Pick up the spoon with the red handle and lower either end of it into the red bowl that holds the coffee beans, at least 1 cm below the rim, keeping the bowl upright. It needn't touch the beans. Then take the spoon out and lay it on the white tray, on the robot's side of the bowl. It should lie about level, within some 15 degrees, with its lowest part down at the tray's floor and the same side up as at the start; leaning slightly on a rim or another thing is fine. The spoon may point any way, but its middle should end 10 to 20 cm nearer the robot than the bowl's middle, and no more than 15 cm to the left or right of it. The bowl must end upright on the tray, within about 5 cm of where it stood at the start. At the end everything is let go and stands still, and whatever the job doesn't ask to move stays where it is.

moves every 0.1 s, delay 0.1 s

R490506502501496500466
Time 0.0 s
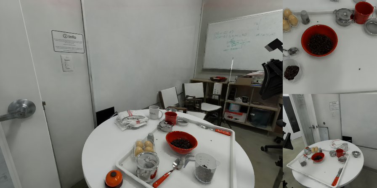C515 R613531363445571544562500578075

R481511504501492499466
R469520506502487499480
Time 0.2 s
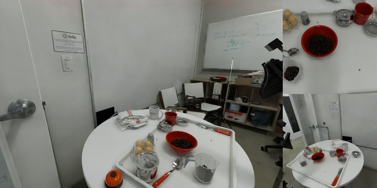C515 R612530364443569545562500579039

R459529505501482497500
R459531503501481497505
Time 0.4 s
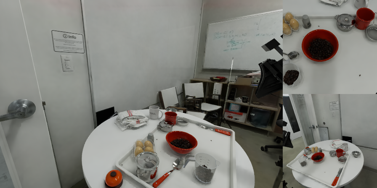C515 R607533366441569543557498582042

R459531502501480497500
R458529503502480498500
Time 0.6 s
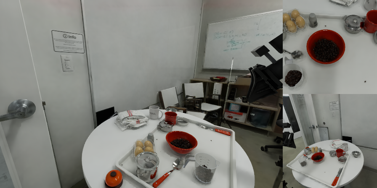C515 R602537367439570538551496586039

R456529503502479498500
R454529503502479498500
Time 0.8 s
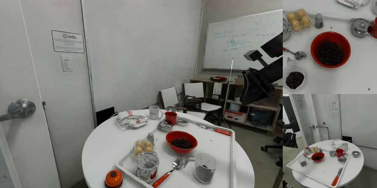C515 R596541368437570534543495590039

R453529503502478499500
R455527503503478499500
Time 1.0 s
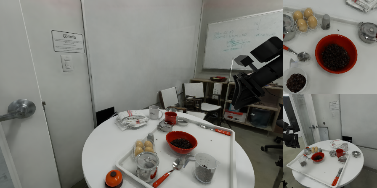C515 R590545369435570530535493593039

R455530502503478499500
R456532501502477499500
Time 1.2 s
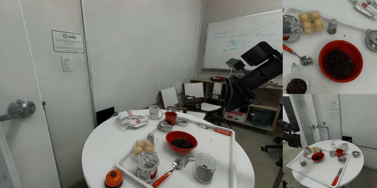C515 R584548370433570525527491596039

R457532500502478498500
R458534500502478498500
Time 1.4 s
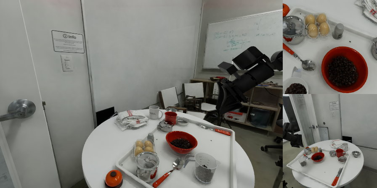C515 R578551372431570520518490598039

R458535498502477498500
R461536497501478498500
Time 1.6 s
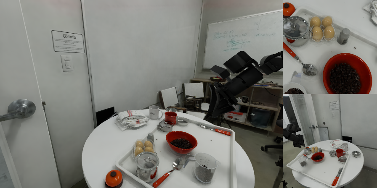C515 R571555373430570515510488599039

R462539496501478497500
R462541496501477497500
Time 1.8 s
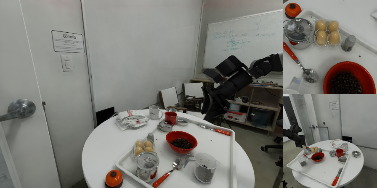C515 R566558374429570510501486599039

R464541494501478496500
R467545492501478496500
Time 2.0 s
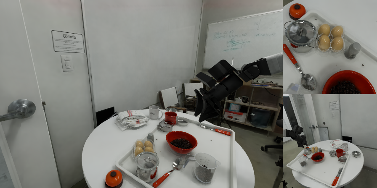C515 R559561376428569506492483598039

R470549489500477494500
R475550488499478493500
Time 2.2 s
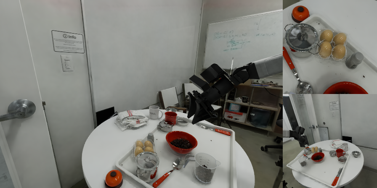C515 R552565377427568501483480597039

R477554486499478492500
R481556484498478491500
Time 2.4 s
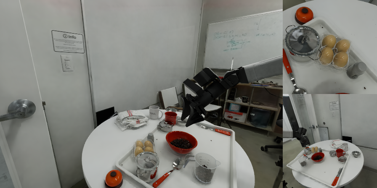C515 R547569377427568497475478594039

R485555483498480491500
R489554482497481491500
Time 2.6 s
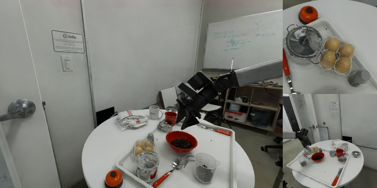C515 R542573378428569492467475591039

R495551481496484491500
R497546481496486491500
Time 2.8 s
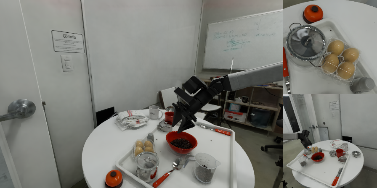C515 R539577378429570489461474588039

R500543481495488491500
R503539481495490491500
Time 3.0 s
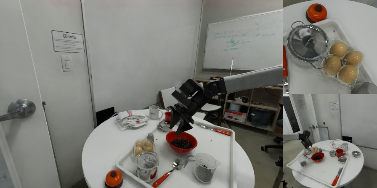C515 R537579378430570486457474586039

R505538481495491492500
R506539482494491491500
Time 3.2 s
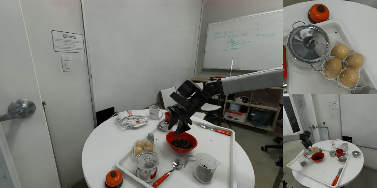C515 R536580377431570485455473585039

R505540483494492492500
R504540483494492492500
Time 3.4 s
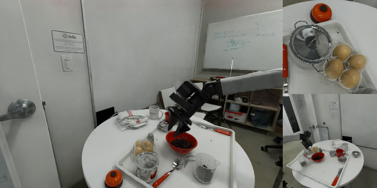C515 R535580378431570484453473584039

R507542481494492491500
R507539482494493491500
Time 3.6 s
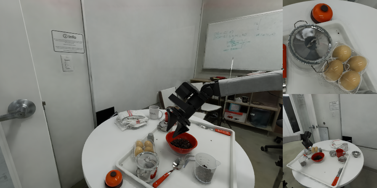C515 R535582378432571483451473583039

R508536481494494492500
R510534481494495492500
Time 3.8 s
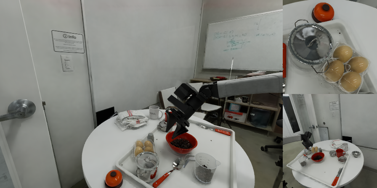C515 R534583377432571482450473582039

R510532482494496492500
R510532482494496492500
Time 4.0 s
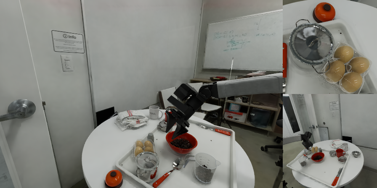C515 R534583377432571482449473582039

R510532482494496492500
R509530484494497493500
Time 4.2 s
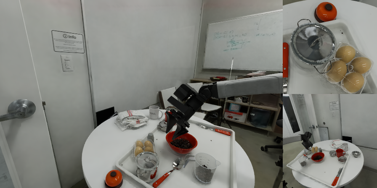C515 R535585376434572480448475581039

R508523489495498494500
R505513494497499497500
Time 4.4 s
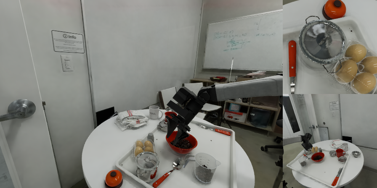C515 R536590373437574476445480581039

R502503499
R499496503
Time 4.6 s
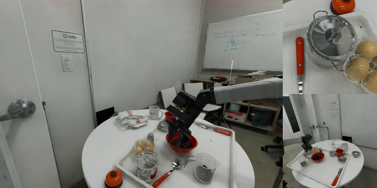C515 R537592372439575475445482581039

R499495503
R499495503
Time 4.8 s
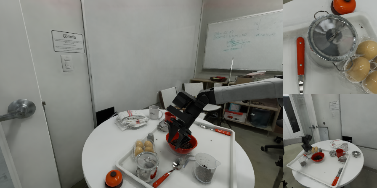C515 R537592372439575475444482581039

R499496503
R498495504
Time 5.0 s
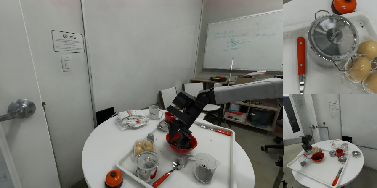C515 R537593372439575474444483581039

R497493504
R496492504
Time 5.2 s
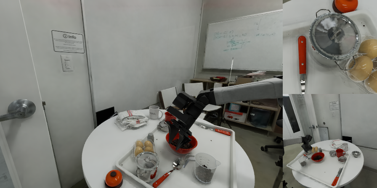C515 R538593372439575474444483581039

R497492504
R497492503
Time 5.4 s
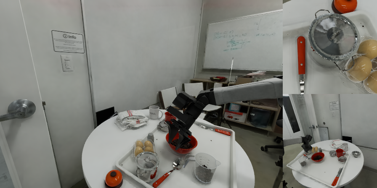C515 R537593372439575474444482581039

R498493502
R498493501
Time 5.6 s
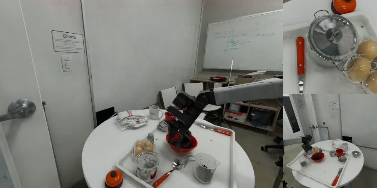C515 R537593372439575475444482581039

R499494501
R496495489500500499500
R493496478500499498500
R490497465499499496500
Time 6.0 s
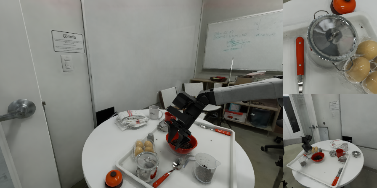C515 R537593371439575474444482581039

R487498454499499494500
R488498453499499493500
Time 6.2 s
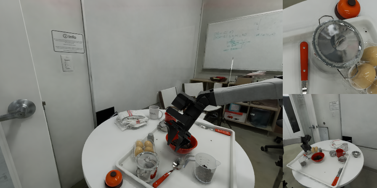C515 R534593365440575472442483580039

R490499455499501493500
R492500461499502492500
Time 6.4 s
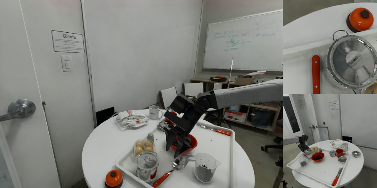C515 R531593355442576469439485578039

R495504468499503491500
R495507468499503491500
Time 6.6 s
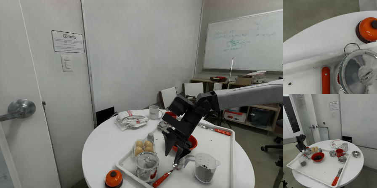C515 R529589349443576468438485577039

R497522465498503489500
R506544467497503486500
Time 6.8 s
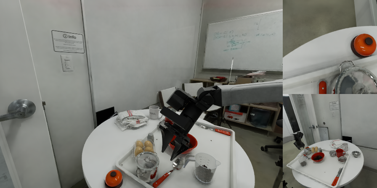C515 R524582345439573469439482577039

R512556471496503484500
R517558487497503486500
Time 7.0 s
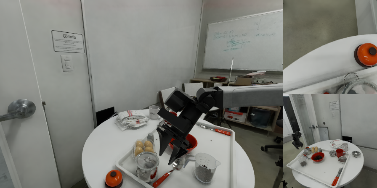C515 R523585339442574467437484576039

R517557502497503490500
R517558519498502493500
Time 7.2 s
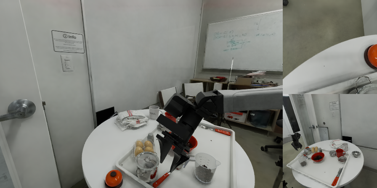C515 R525591337445576465436489576039

R513549532499501499500
R504530532500501503500
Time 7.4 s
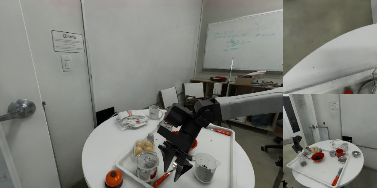C515 R527597339447577465436491577039

R505533533499500503500
R505533526499499503500
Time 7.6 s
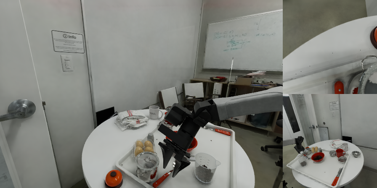C515 R528598346444576467439489578039

R504534515498497502500
R505542510498497500500
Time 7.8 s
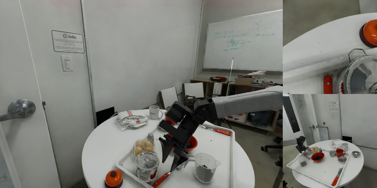C515 R527598350441573467439485578039

R507547508497497498500
R508547507497498497500
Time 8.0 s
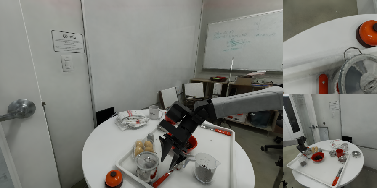C515 R527600351440573466438485577039

R507544507497499497500
R504535507
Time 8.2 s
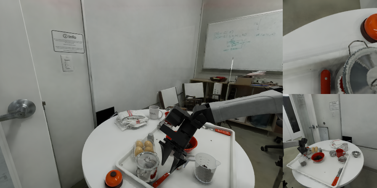C515 R528606352442573464437487577039

R501526505
R500525503
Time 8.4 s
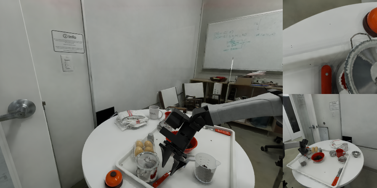C515 R528607353441573465437487577039

R501527502
R502530502
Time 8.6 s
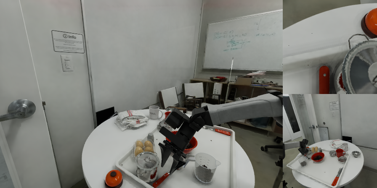C515 R526607353440572465437485577039

R505533500499499497500
R507534500498500496500
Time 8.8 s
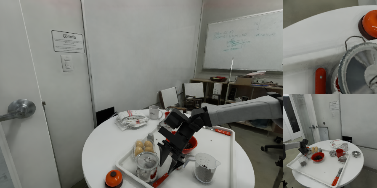C515 R526608353440572465437485576039

R507530500498500496500
R506526500498500497500
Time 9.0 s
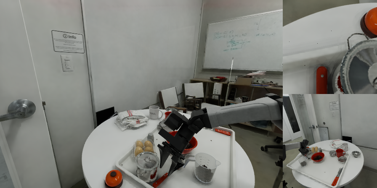C515 R526610354440572465437485576039

R507524499498500496500
R507523499498500496500
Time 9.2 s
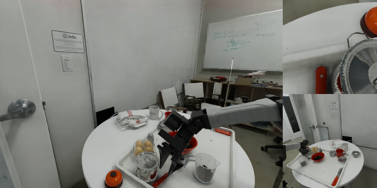C515 R526610354440572465437485576039

R508524499498500496500
R511525498498500495500
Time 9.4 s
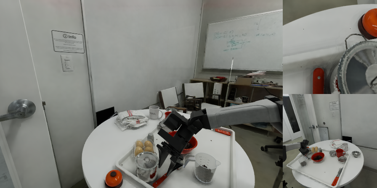C515 R525610354439571465437484576039

R511521498498500495500
R509514499498500496500
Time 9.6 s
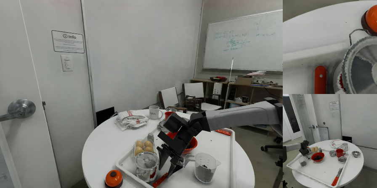C515 R526613354440572464437486576039

R507509499499500497500
R504504499
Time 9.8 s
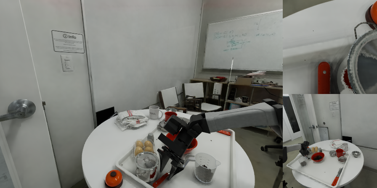C515 R526614354441572464437487576039

R504504499
R504504499
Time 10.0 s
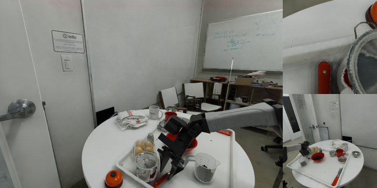C515 R526614354441572464437487576039

R504504499
R504504499
R504504499
R504504499
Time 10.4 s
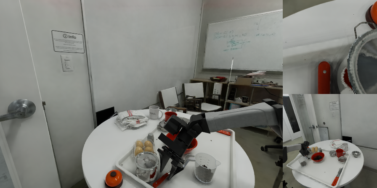C515 R526614354441572463437487576039

R504504499
R504504499
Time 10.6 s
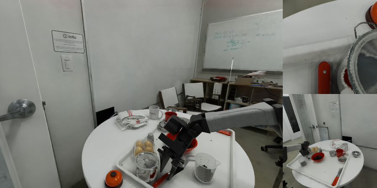C515 R526614354441572463437487576039

R504504499
R504504499500500498489
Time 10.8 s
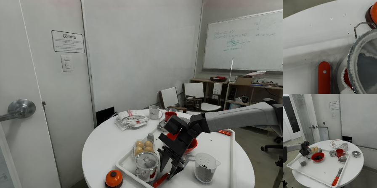C515 R526614354441572463437487576039

R504505499500500497489
R503505500501501498482
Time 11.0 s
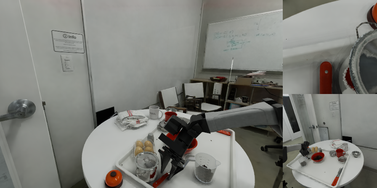C515 R528615352443572460435490576022

R499504504503502500494
R499504503503502500477
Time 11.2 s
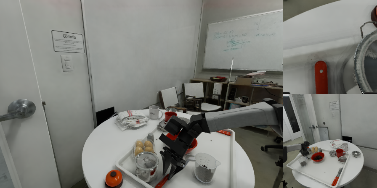C515 R528615352443572460435492576012

R496503506504502501487
R496503507504502500490
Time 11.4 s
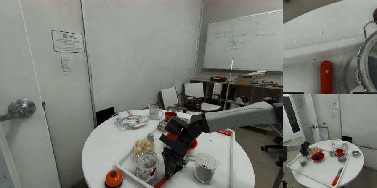C515 R528615352443571459435491576011

R496503507504502500490
R497503507504502500490
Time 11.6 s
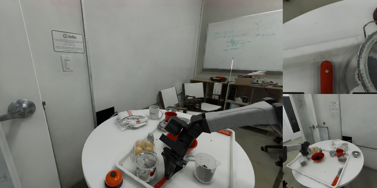C515 R528615352443572461436490576011

R498503505503501500490
R499503505
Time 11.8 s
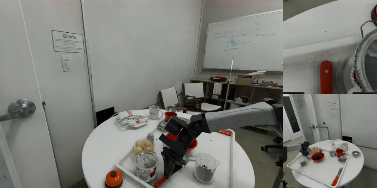C515 R528615352443572461436490576011

R498496505
R499489503502499501490
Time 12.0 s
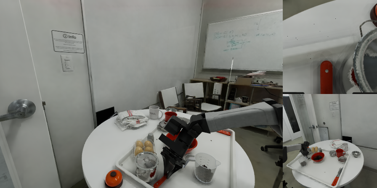C515 R528615353443573462436489576011

R499485502502498502490
R499481500501496503490
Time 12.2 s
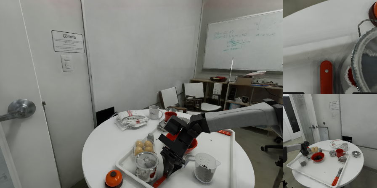C515 R528615353443573463436489576011

R499477500501496503490
R499472500501495503490
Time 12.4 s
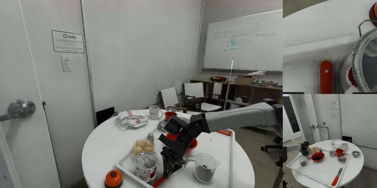C515 R528615353443573463436488576011

R500468500501495504490
R499463500501495504490
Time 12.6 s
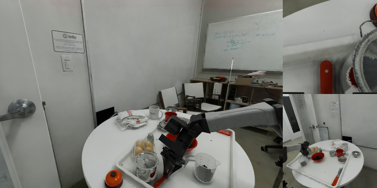C515 R528615353443573463435487574011

R499459500500495504490
R498455500499495505490
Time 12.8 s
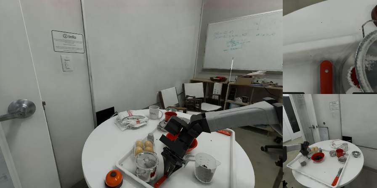C515 R528615354443574463434485573011

R498450500499495506490
R497446500498495506490
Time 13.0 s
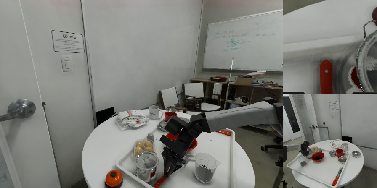C515 R528615354444574464432484572011

R497442500498495507490
R494437500498494508490
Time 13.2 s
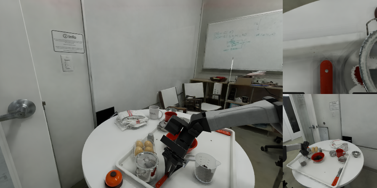C515 R530615354445575464432485571011

R492432500497494510490
R490428500497494511490
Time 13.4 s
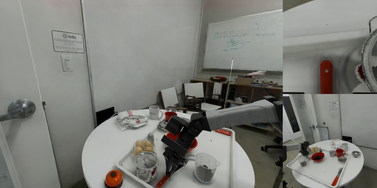C515 R531615354447576463430486570011

R486428500497494512490
R484428499497495513490
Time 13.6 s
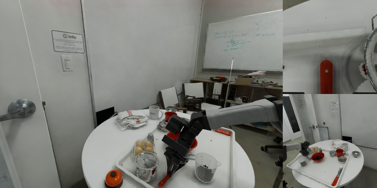C515 R532614355448577463430487570011

R482430498497495514490
R484429496497494514490
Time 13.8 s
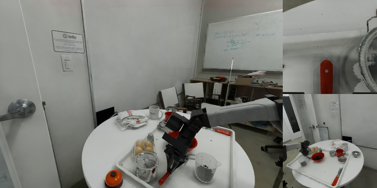C515 R531612356447577463430485569011

R486423497496493515490
R487424496496493514490
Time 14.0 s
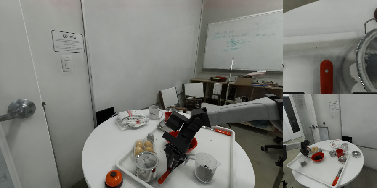C515 R531610356447577463429484568011

R487428495495494513490
R488435493494494512490
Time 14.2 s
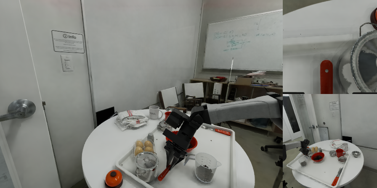C515 R531607357446576464429482568011

R488439491494494512490
R486440491494494513490
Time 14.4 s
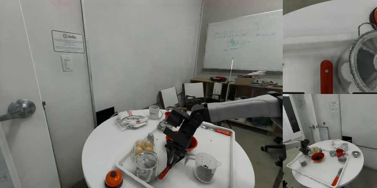C515 R532607357447577464428483568011

R485440491494495513490
R486442491494495512490
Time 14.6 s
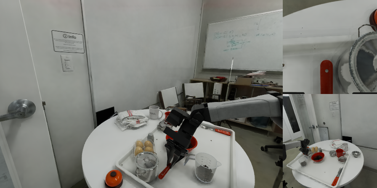C515 R531605357446575462428482567011

R487449492495496511490
R490462492496496508490
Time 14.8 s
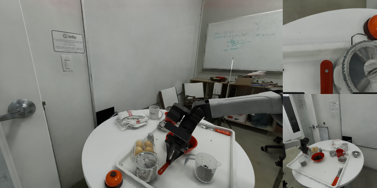C515 R529598356443573461428480567011

R493477493497497506490
R497491495497498503490
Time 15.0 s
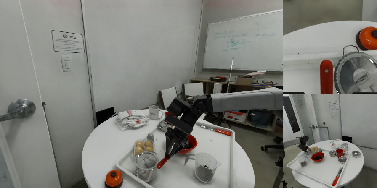C515 R528592356441569459428477566011

R500501496
R501506498
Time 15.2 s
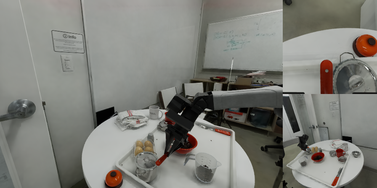C515 R527590355440568457428477565011

R502507499
R502508500
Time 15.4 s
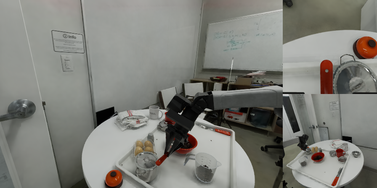C515 R527590355440567457428477565011

R502508500
R500504501
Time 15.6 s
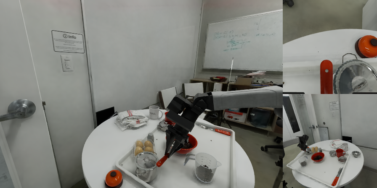C515 R528592354441568456427479565011

R499502502
R499501502
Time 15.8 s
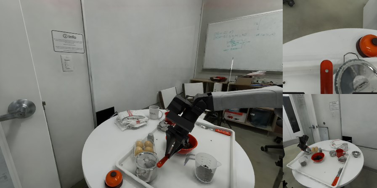C515 R528592354441568456427479565011

R499501502
R499501502
R499501502
R499501502
R499501502
hold
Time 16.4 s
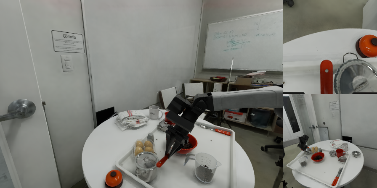C515 R528592355441568457428478565011

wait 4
R502497509498501502490
R505492517494501504490
R509486528489502508490
R512480535485502511490
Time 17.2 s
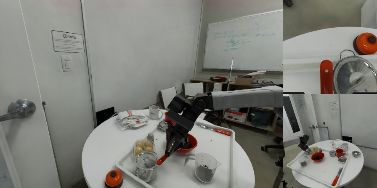C515 R529590359438565456429478567011

R510484524486501510490
R510483520484500511490
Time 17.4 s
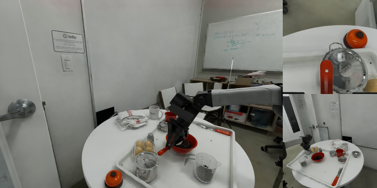C515 R532588369433560455433479572011

R510482515482499513490
R507482505484498511490
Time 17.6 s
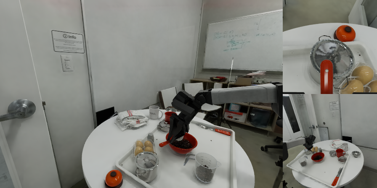C515 R534587374429553454436480574011

R508483505484498512490
R510476513484500514490
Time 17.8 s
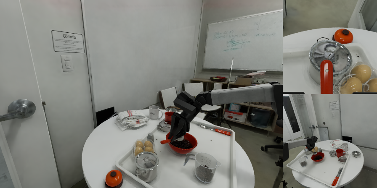C515 R536589375428548450437484576011

R510474517486500515490
R508472519488500515490
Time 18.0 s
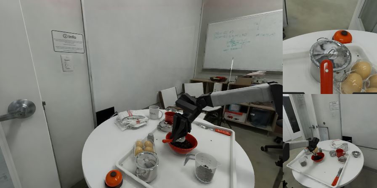C515 R538589379425540448439488579011

R504477514491499514490
R502487505492498512490
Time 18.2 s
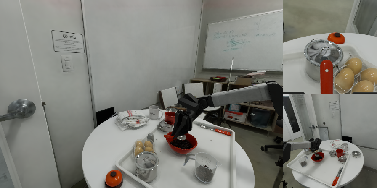C515 R540587385421534449443487581011

R500500496493497508490
R499505492494497506490
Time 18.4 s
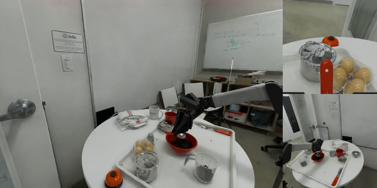C515 R541588386419529449444488582011

R497505492496496505490
R498510490496496503490
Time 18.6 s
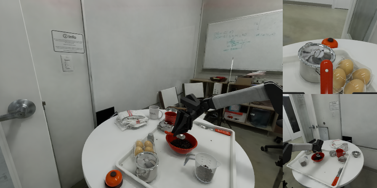C515 R540588386419527449444486582011

R500515489496496501490
R500519489496497501490
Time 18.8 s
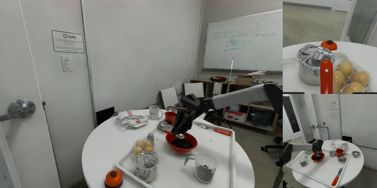C515 R540587386418526448444485581011

R501523489496497500490
R502526488495497499490
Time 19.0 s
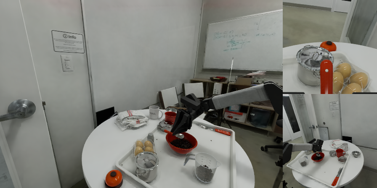C515 R539586387418525449444482581011

R504531486494497498490
R504533486493497497490
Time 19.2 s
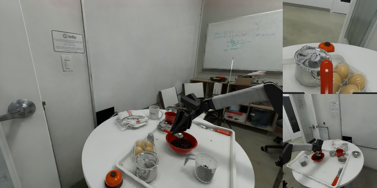C515 R539587387418525449444481581011

R504531485493497497490
R505528485493497497490
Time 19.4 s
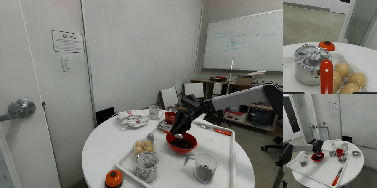C515 R539589387418525449444482581011

R504523486494497498490
R504521486494497498490
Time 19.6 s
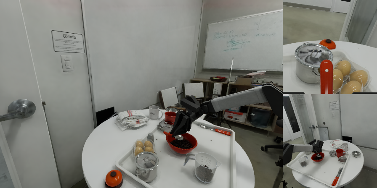C515 R539589387418525449444482581011

R505522486494497497490
R505522485494497497490
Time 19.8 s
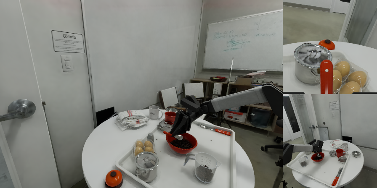C515 R539589387418524449444482581011

R505521486494497497490
R504518490495498497490
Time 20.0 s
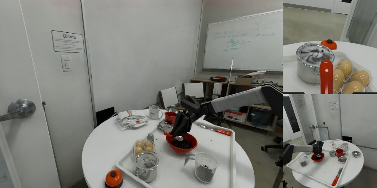C515 R540592386419524447443485581011

R502509495497499498490
R501501498
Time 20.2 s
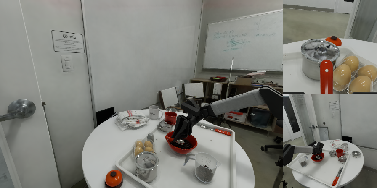C515 R541596385419524446442488581011

R499494499
R499493500
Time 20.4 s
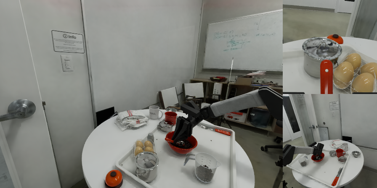C515 R541596384420524446442488581011

R499493500
R499494500
R499493500
R499493501
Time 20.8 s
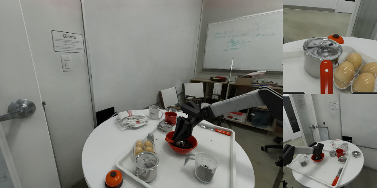C515 R541596384420524446442489581011

R498493501
R498493501
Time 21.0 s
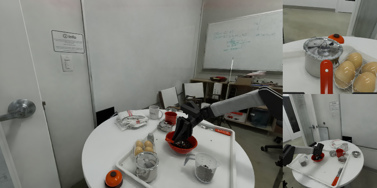C515 R541597384420524445442490581011

R497492502
R497493502
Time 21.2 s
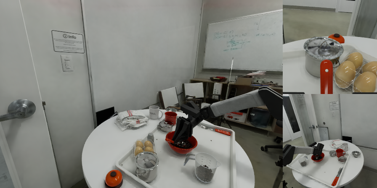C515 R541597384420524445442490581011

R499482502
R500470502
R507462502504502499490
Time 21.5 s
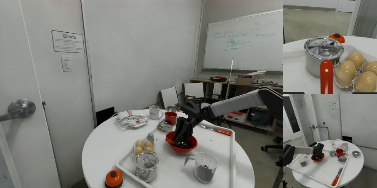C515 R541596384420525445442491581011

R512455503506504498490
R524461504508507494490
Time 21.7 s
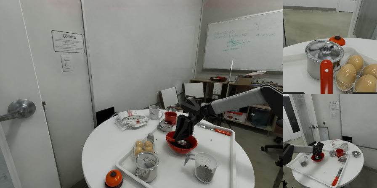C515 R543590382420525445442492581011

R532473509511510491490
R541493509512512487490
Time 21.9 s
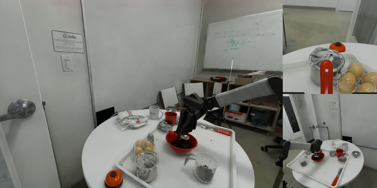C515 R546582381420528447443490582011

R547507511512514484490
R546515514511514485490
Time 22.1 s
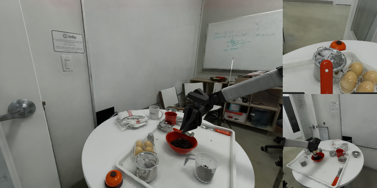C515 R552580380420535452446491584011

R547518515512514485490
R547518515513513485490
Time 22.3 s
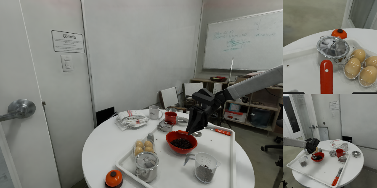C515 R559583380420543457450493586011

R546517514514512486490
R544518514514511486490
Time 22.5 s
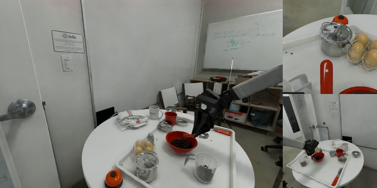C515 R566586379422550462454495589011

R543521514514509486490
R536520514512507488490
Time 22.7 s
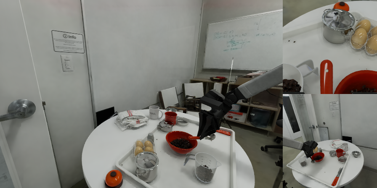C515 R572588378425557467457495590011

R532527512510505487490
R530533508508502485490
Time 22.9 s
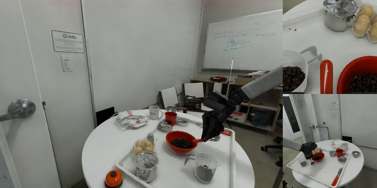C515 R576591379427562470458495591011

R525528506507501488490
R523536502504500488490
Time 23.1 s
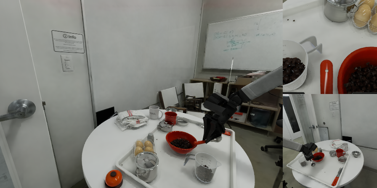C515 R578593380430565472458493590011

R521543499502500489490
R520548498501500488490
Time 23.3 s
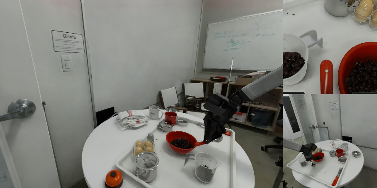C515 R579594380431567473457492590011

R519553496500500489490
R518551497500500490490
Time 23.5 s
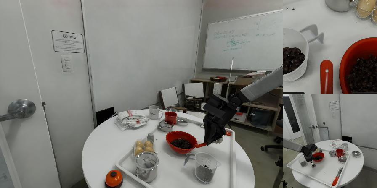C515 R580599380433569473457495590011

R515544500501500493490
R512538501502500495490
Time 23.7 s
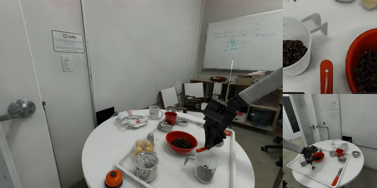C515 R581603379435571471457497590011

R511535503502501496490
R510534503503501496490
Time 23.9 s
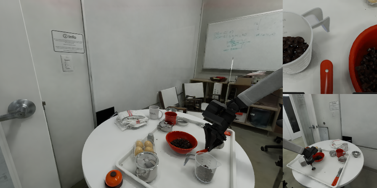C515 R581605379435571471457497590011

R510534503502501496490
R510532502502501496490
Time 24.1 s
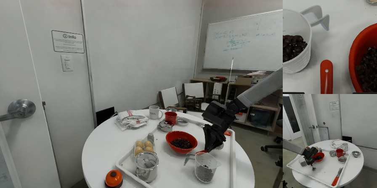C515 R581606379435571472457497590011

R511531502502501496490
R510530502502501496490
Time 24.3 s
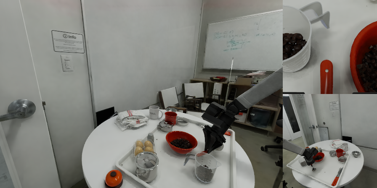C515 R581607379435571471457497590011

R510528502502501496490
R511528502502501496490
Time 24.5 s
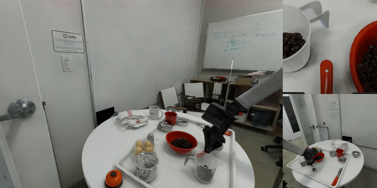C515 R581608379435571472457497590011

R511526502502501496490
R511525502502501496490
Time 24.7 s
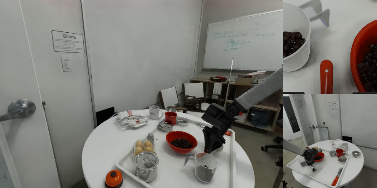C515 R581608379435571472457497590011

R511525501502501496490
R511525501502501496490
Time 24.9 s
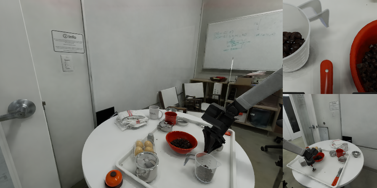C515 R581609380435571472457496590011

R510522500501500496490
R507514500501500497490
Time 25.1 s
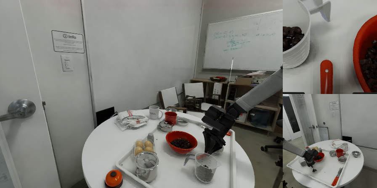C515 R583613379437573472457498590011

R502504502
R500499503
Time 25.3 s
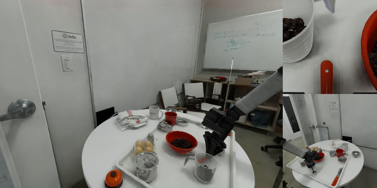C515 R584615379438573472457497590011

R500499502
hold
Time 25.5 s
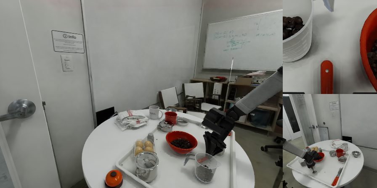C515 R584615379438574473457497590011

hold
hold
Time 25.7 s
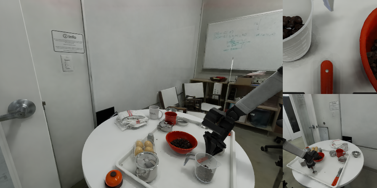C515 R584615379438574473457497590011

R500498500500500500516
R500497500500500500516
R500497500500500500521
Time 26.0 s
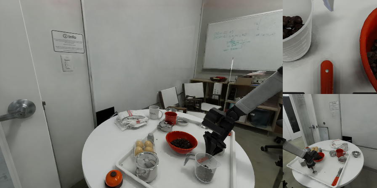C515 R584615379438574473457497590028

R500496500
R501489500500500500512
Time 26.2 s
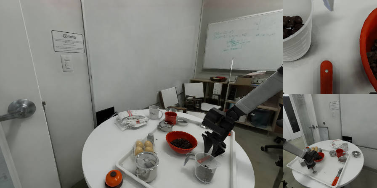C515 R584615379438574473457497590031

R503483501500500500510
R506471501500500500520
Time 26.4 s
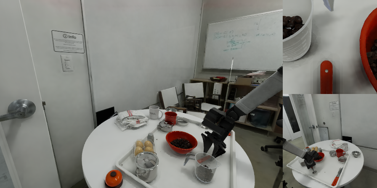C515 R584615379438574473457496590043

R510459501500500500514
R515451500501501501523
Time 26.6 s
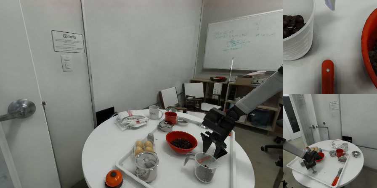C515 R585613379439574472456498590060

R518449501502502502512
R522453505502501500511
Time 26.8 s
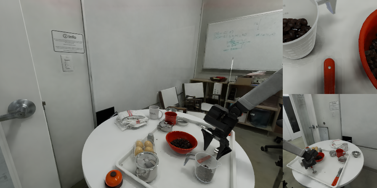C515 R588606379438574474457496590074

R524460508501500498500
R522465513500499496500
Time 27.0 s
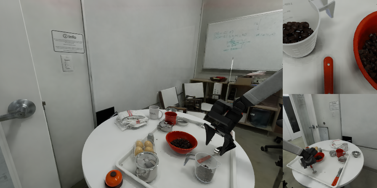C515 R591602381437574475458495591073

R520465515500498494500
R510468514501498496500
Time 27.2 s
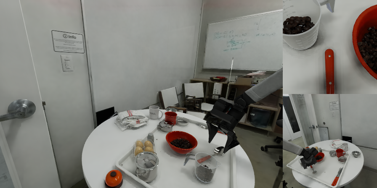C515 R595600382440576474458498591073

R503472509
R502480501
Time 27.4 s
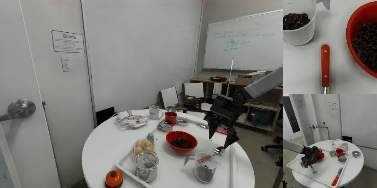C515 R595598385441577475457496590073

R502482499
R500481501
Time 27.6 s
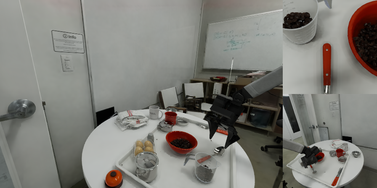C515 R596598384442577473456498590073

R498481503
R497481505
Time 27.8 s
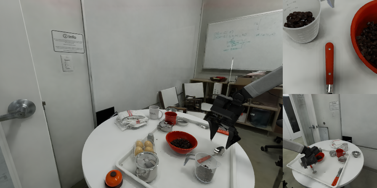C515 R597598383443578472456500590073

R495483506503500502500
R496488505502500502500
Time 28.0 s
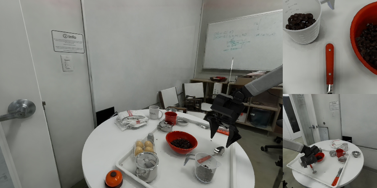C515 R596594384442577474456498590073

R499496502
R501502499
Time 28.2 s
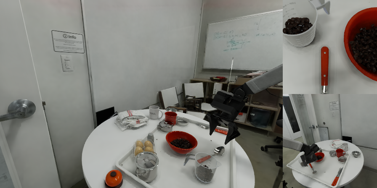C515 R595592385441577475456496590073

R501504498
R501504498
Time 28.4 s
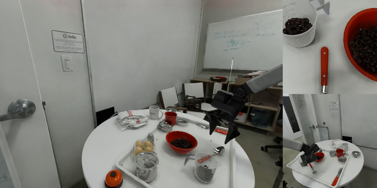C515 R595592385442577475456496590073

R501504499
R501504499
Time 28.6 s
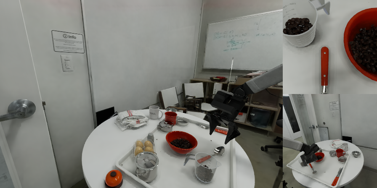C515 R595592385442577475456496590073

R501504499
R501504499
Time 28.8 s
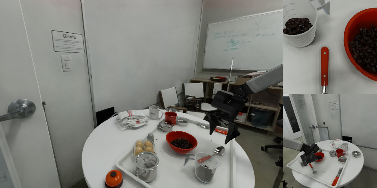C515 R595592385442577475456496590073

R501503499
R501503499
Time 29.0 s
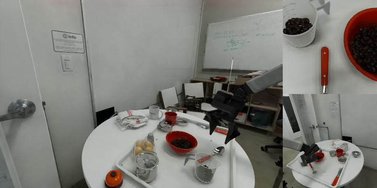C515 R595592385442577475456496590073

R501503499
R500503499
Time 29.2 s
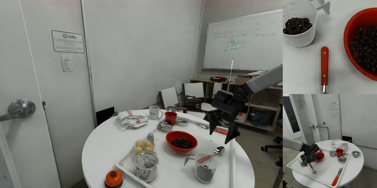C515 R595592385441577475456496590073

R500503498
R500503498
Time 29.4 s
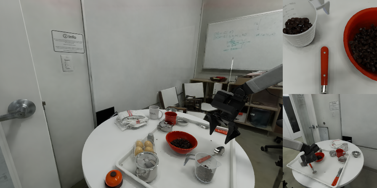C515 R596592385441577475456496590073

R500503498
R500503498
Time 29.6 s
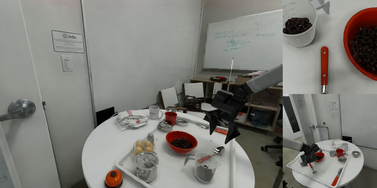C515 R596592385441577475456496590073

R500503498
R500503498
R500503498
R500503498
done
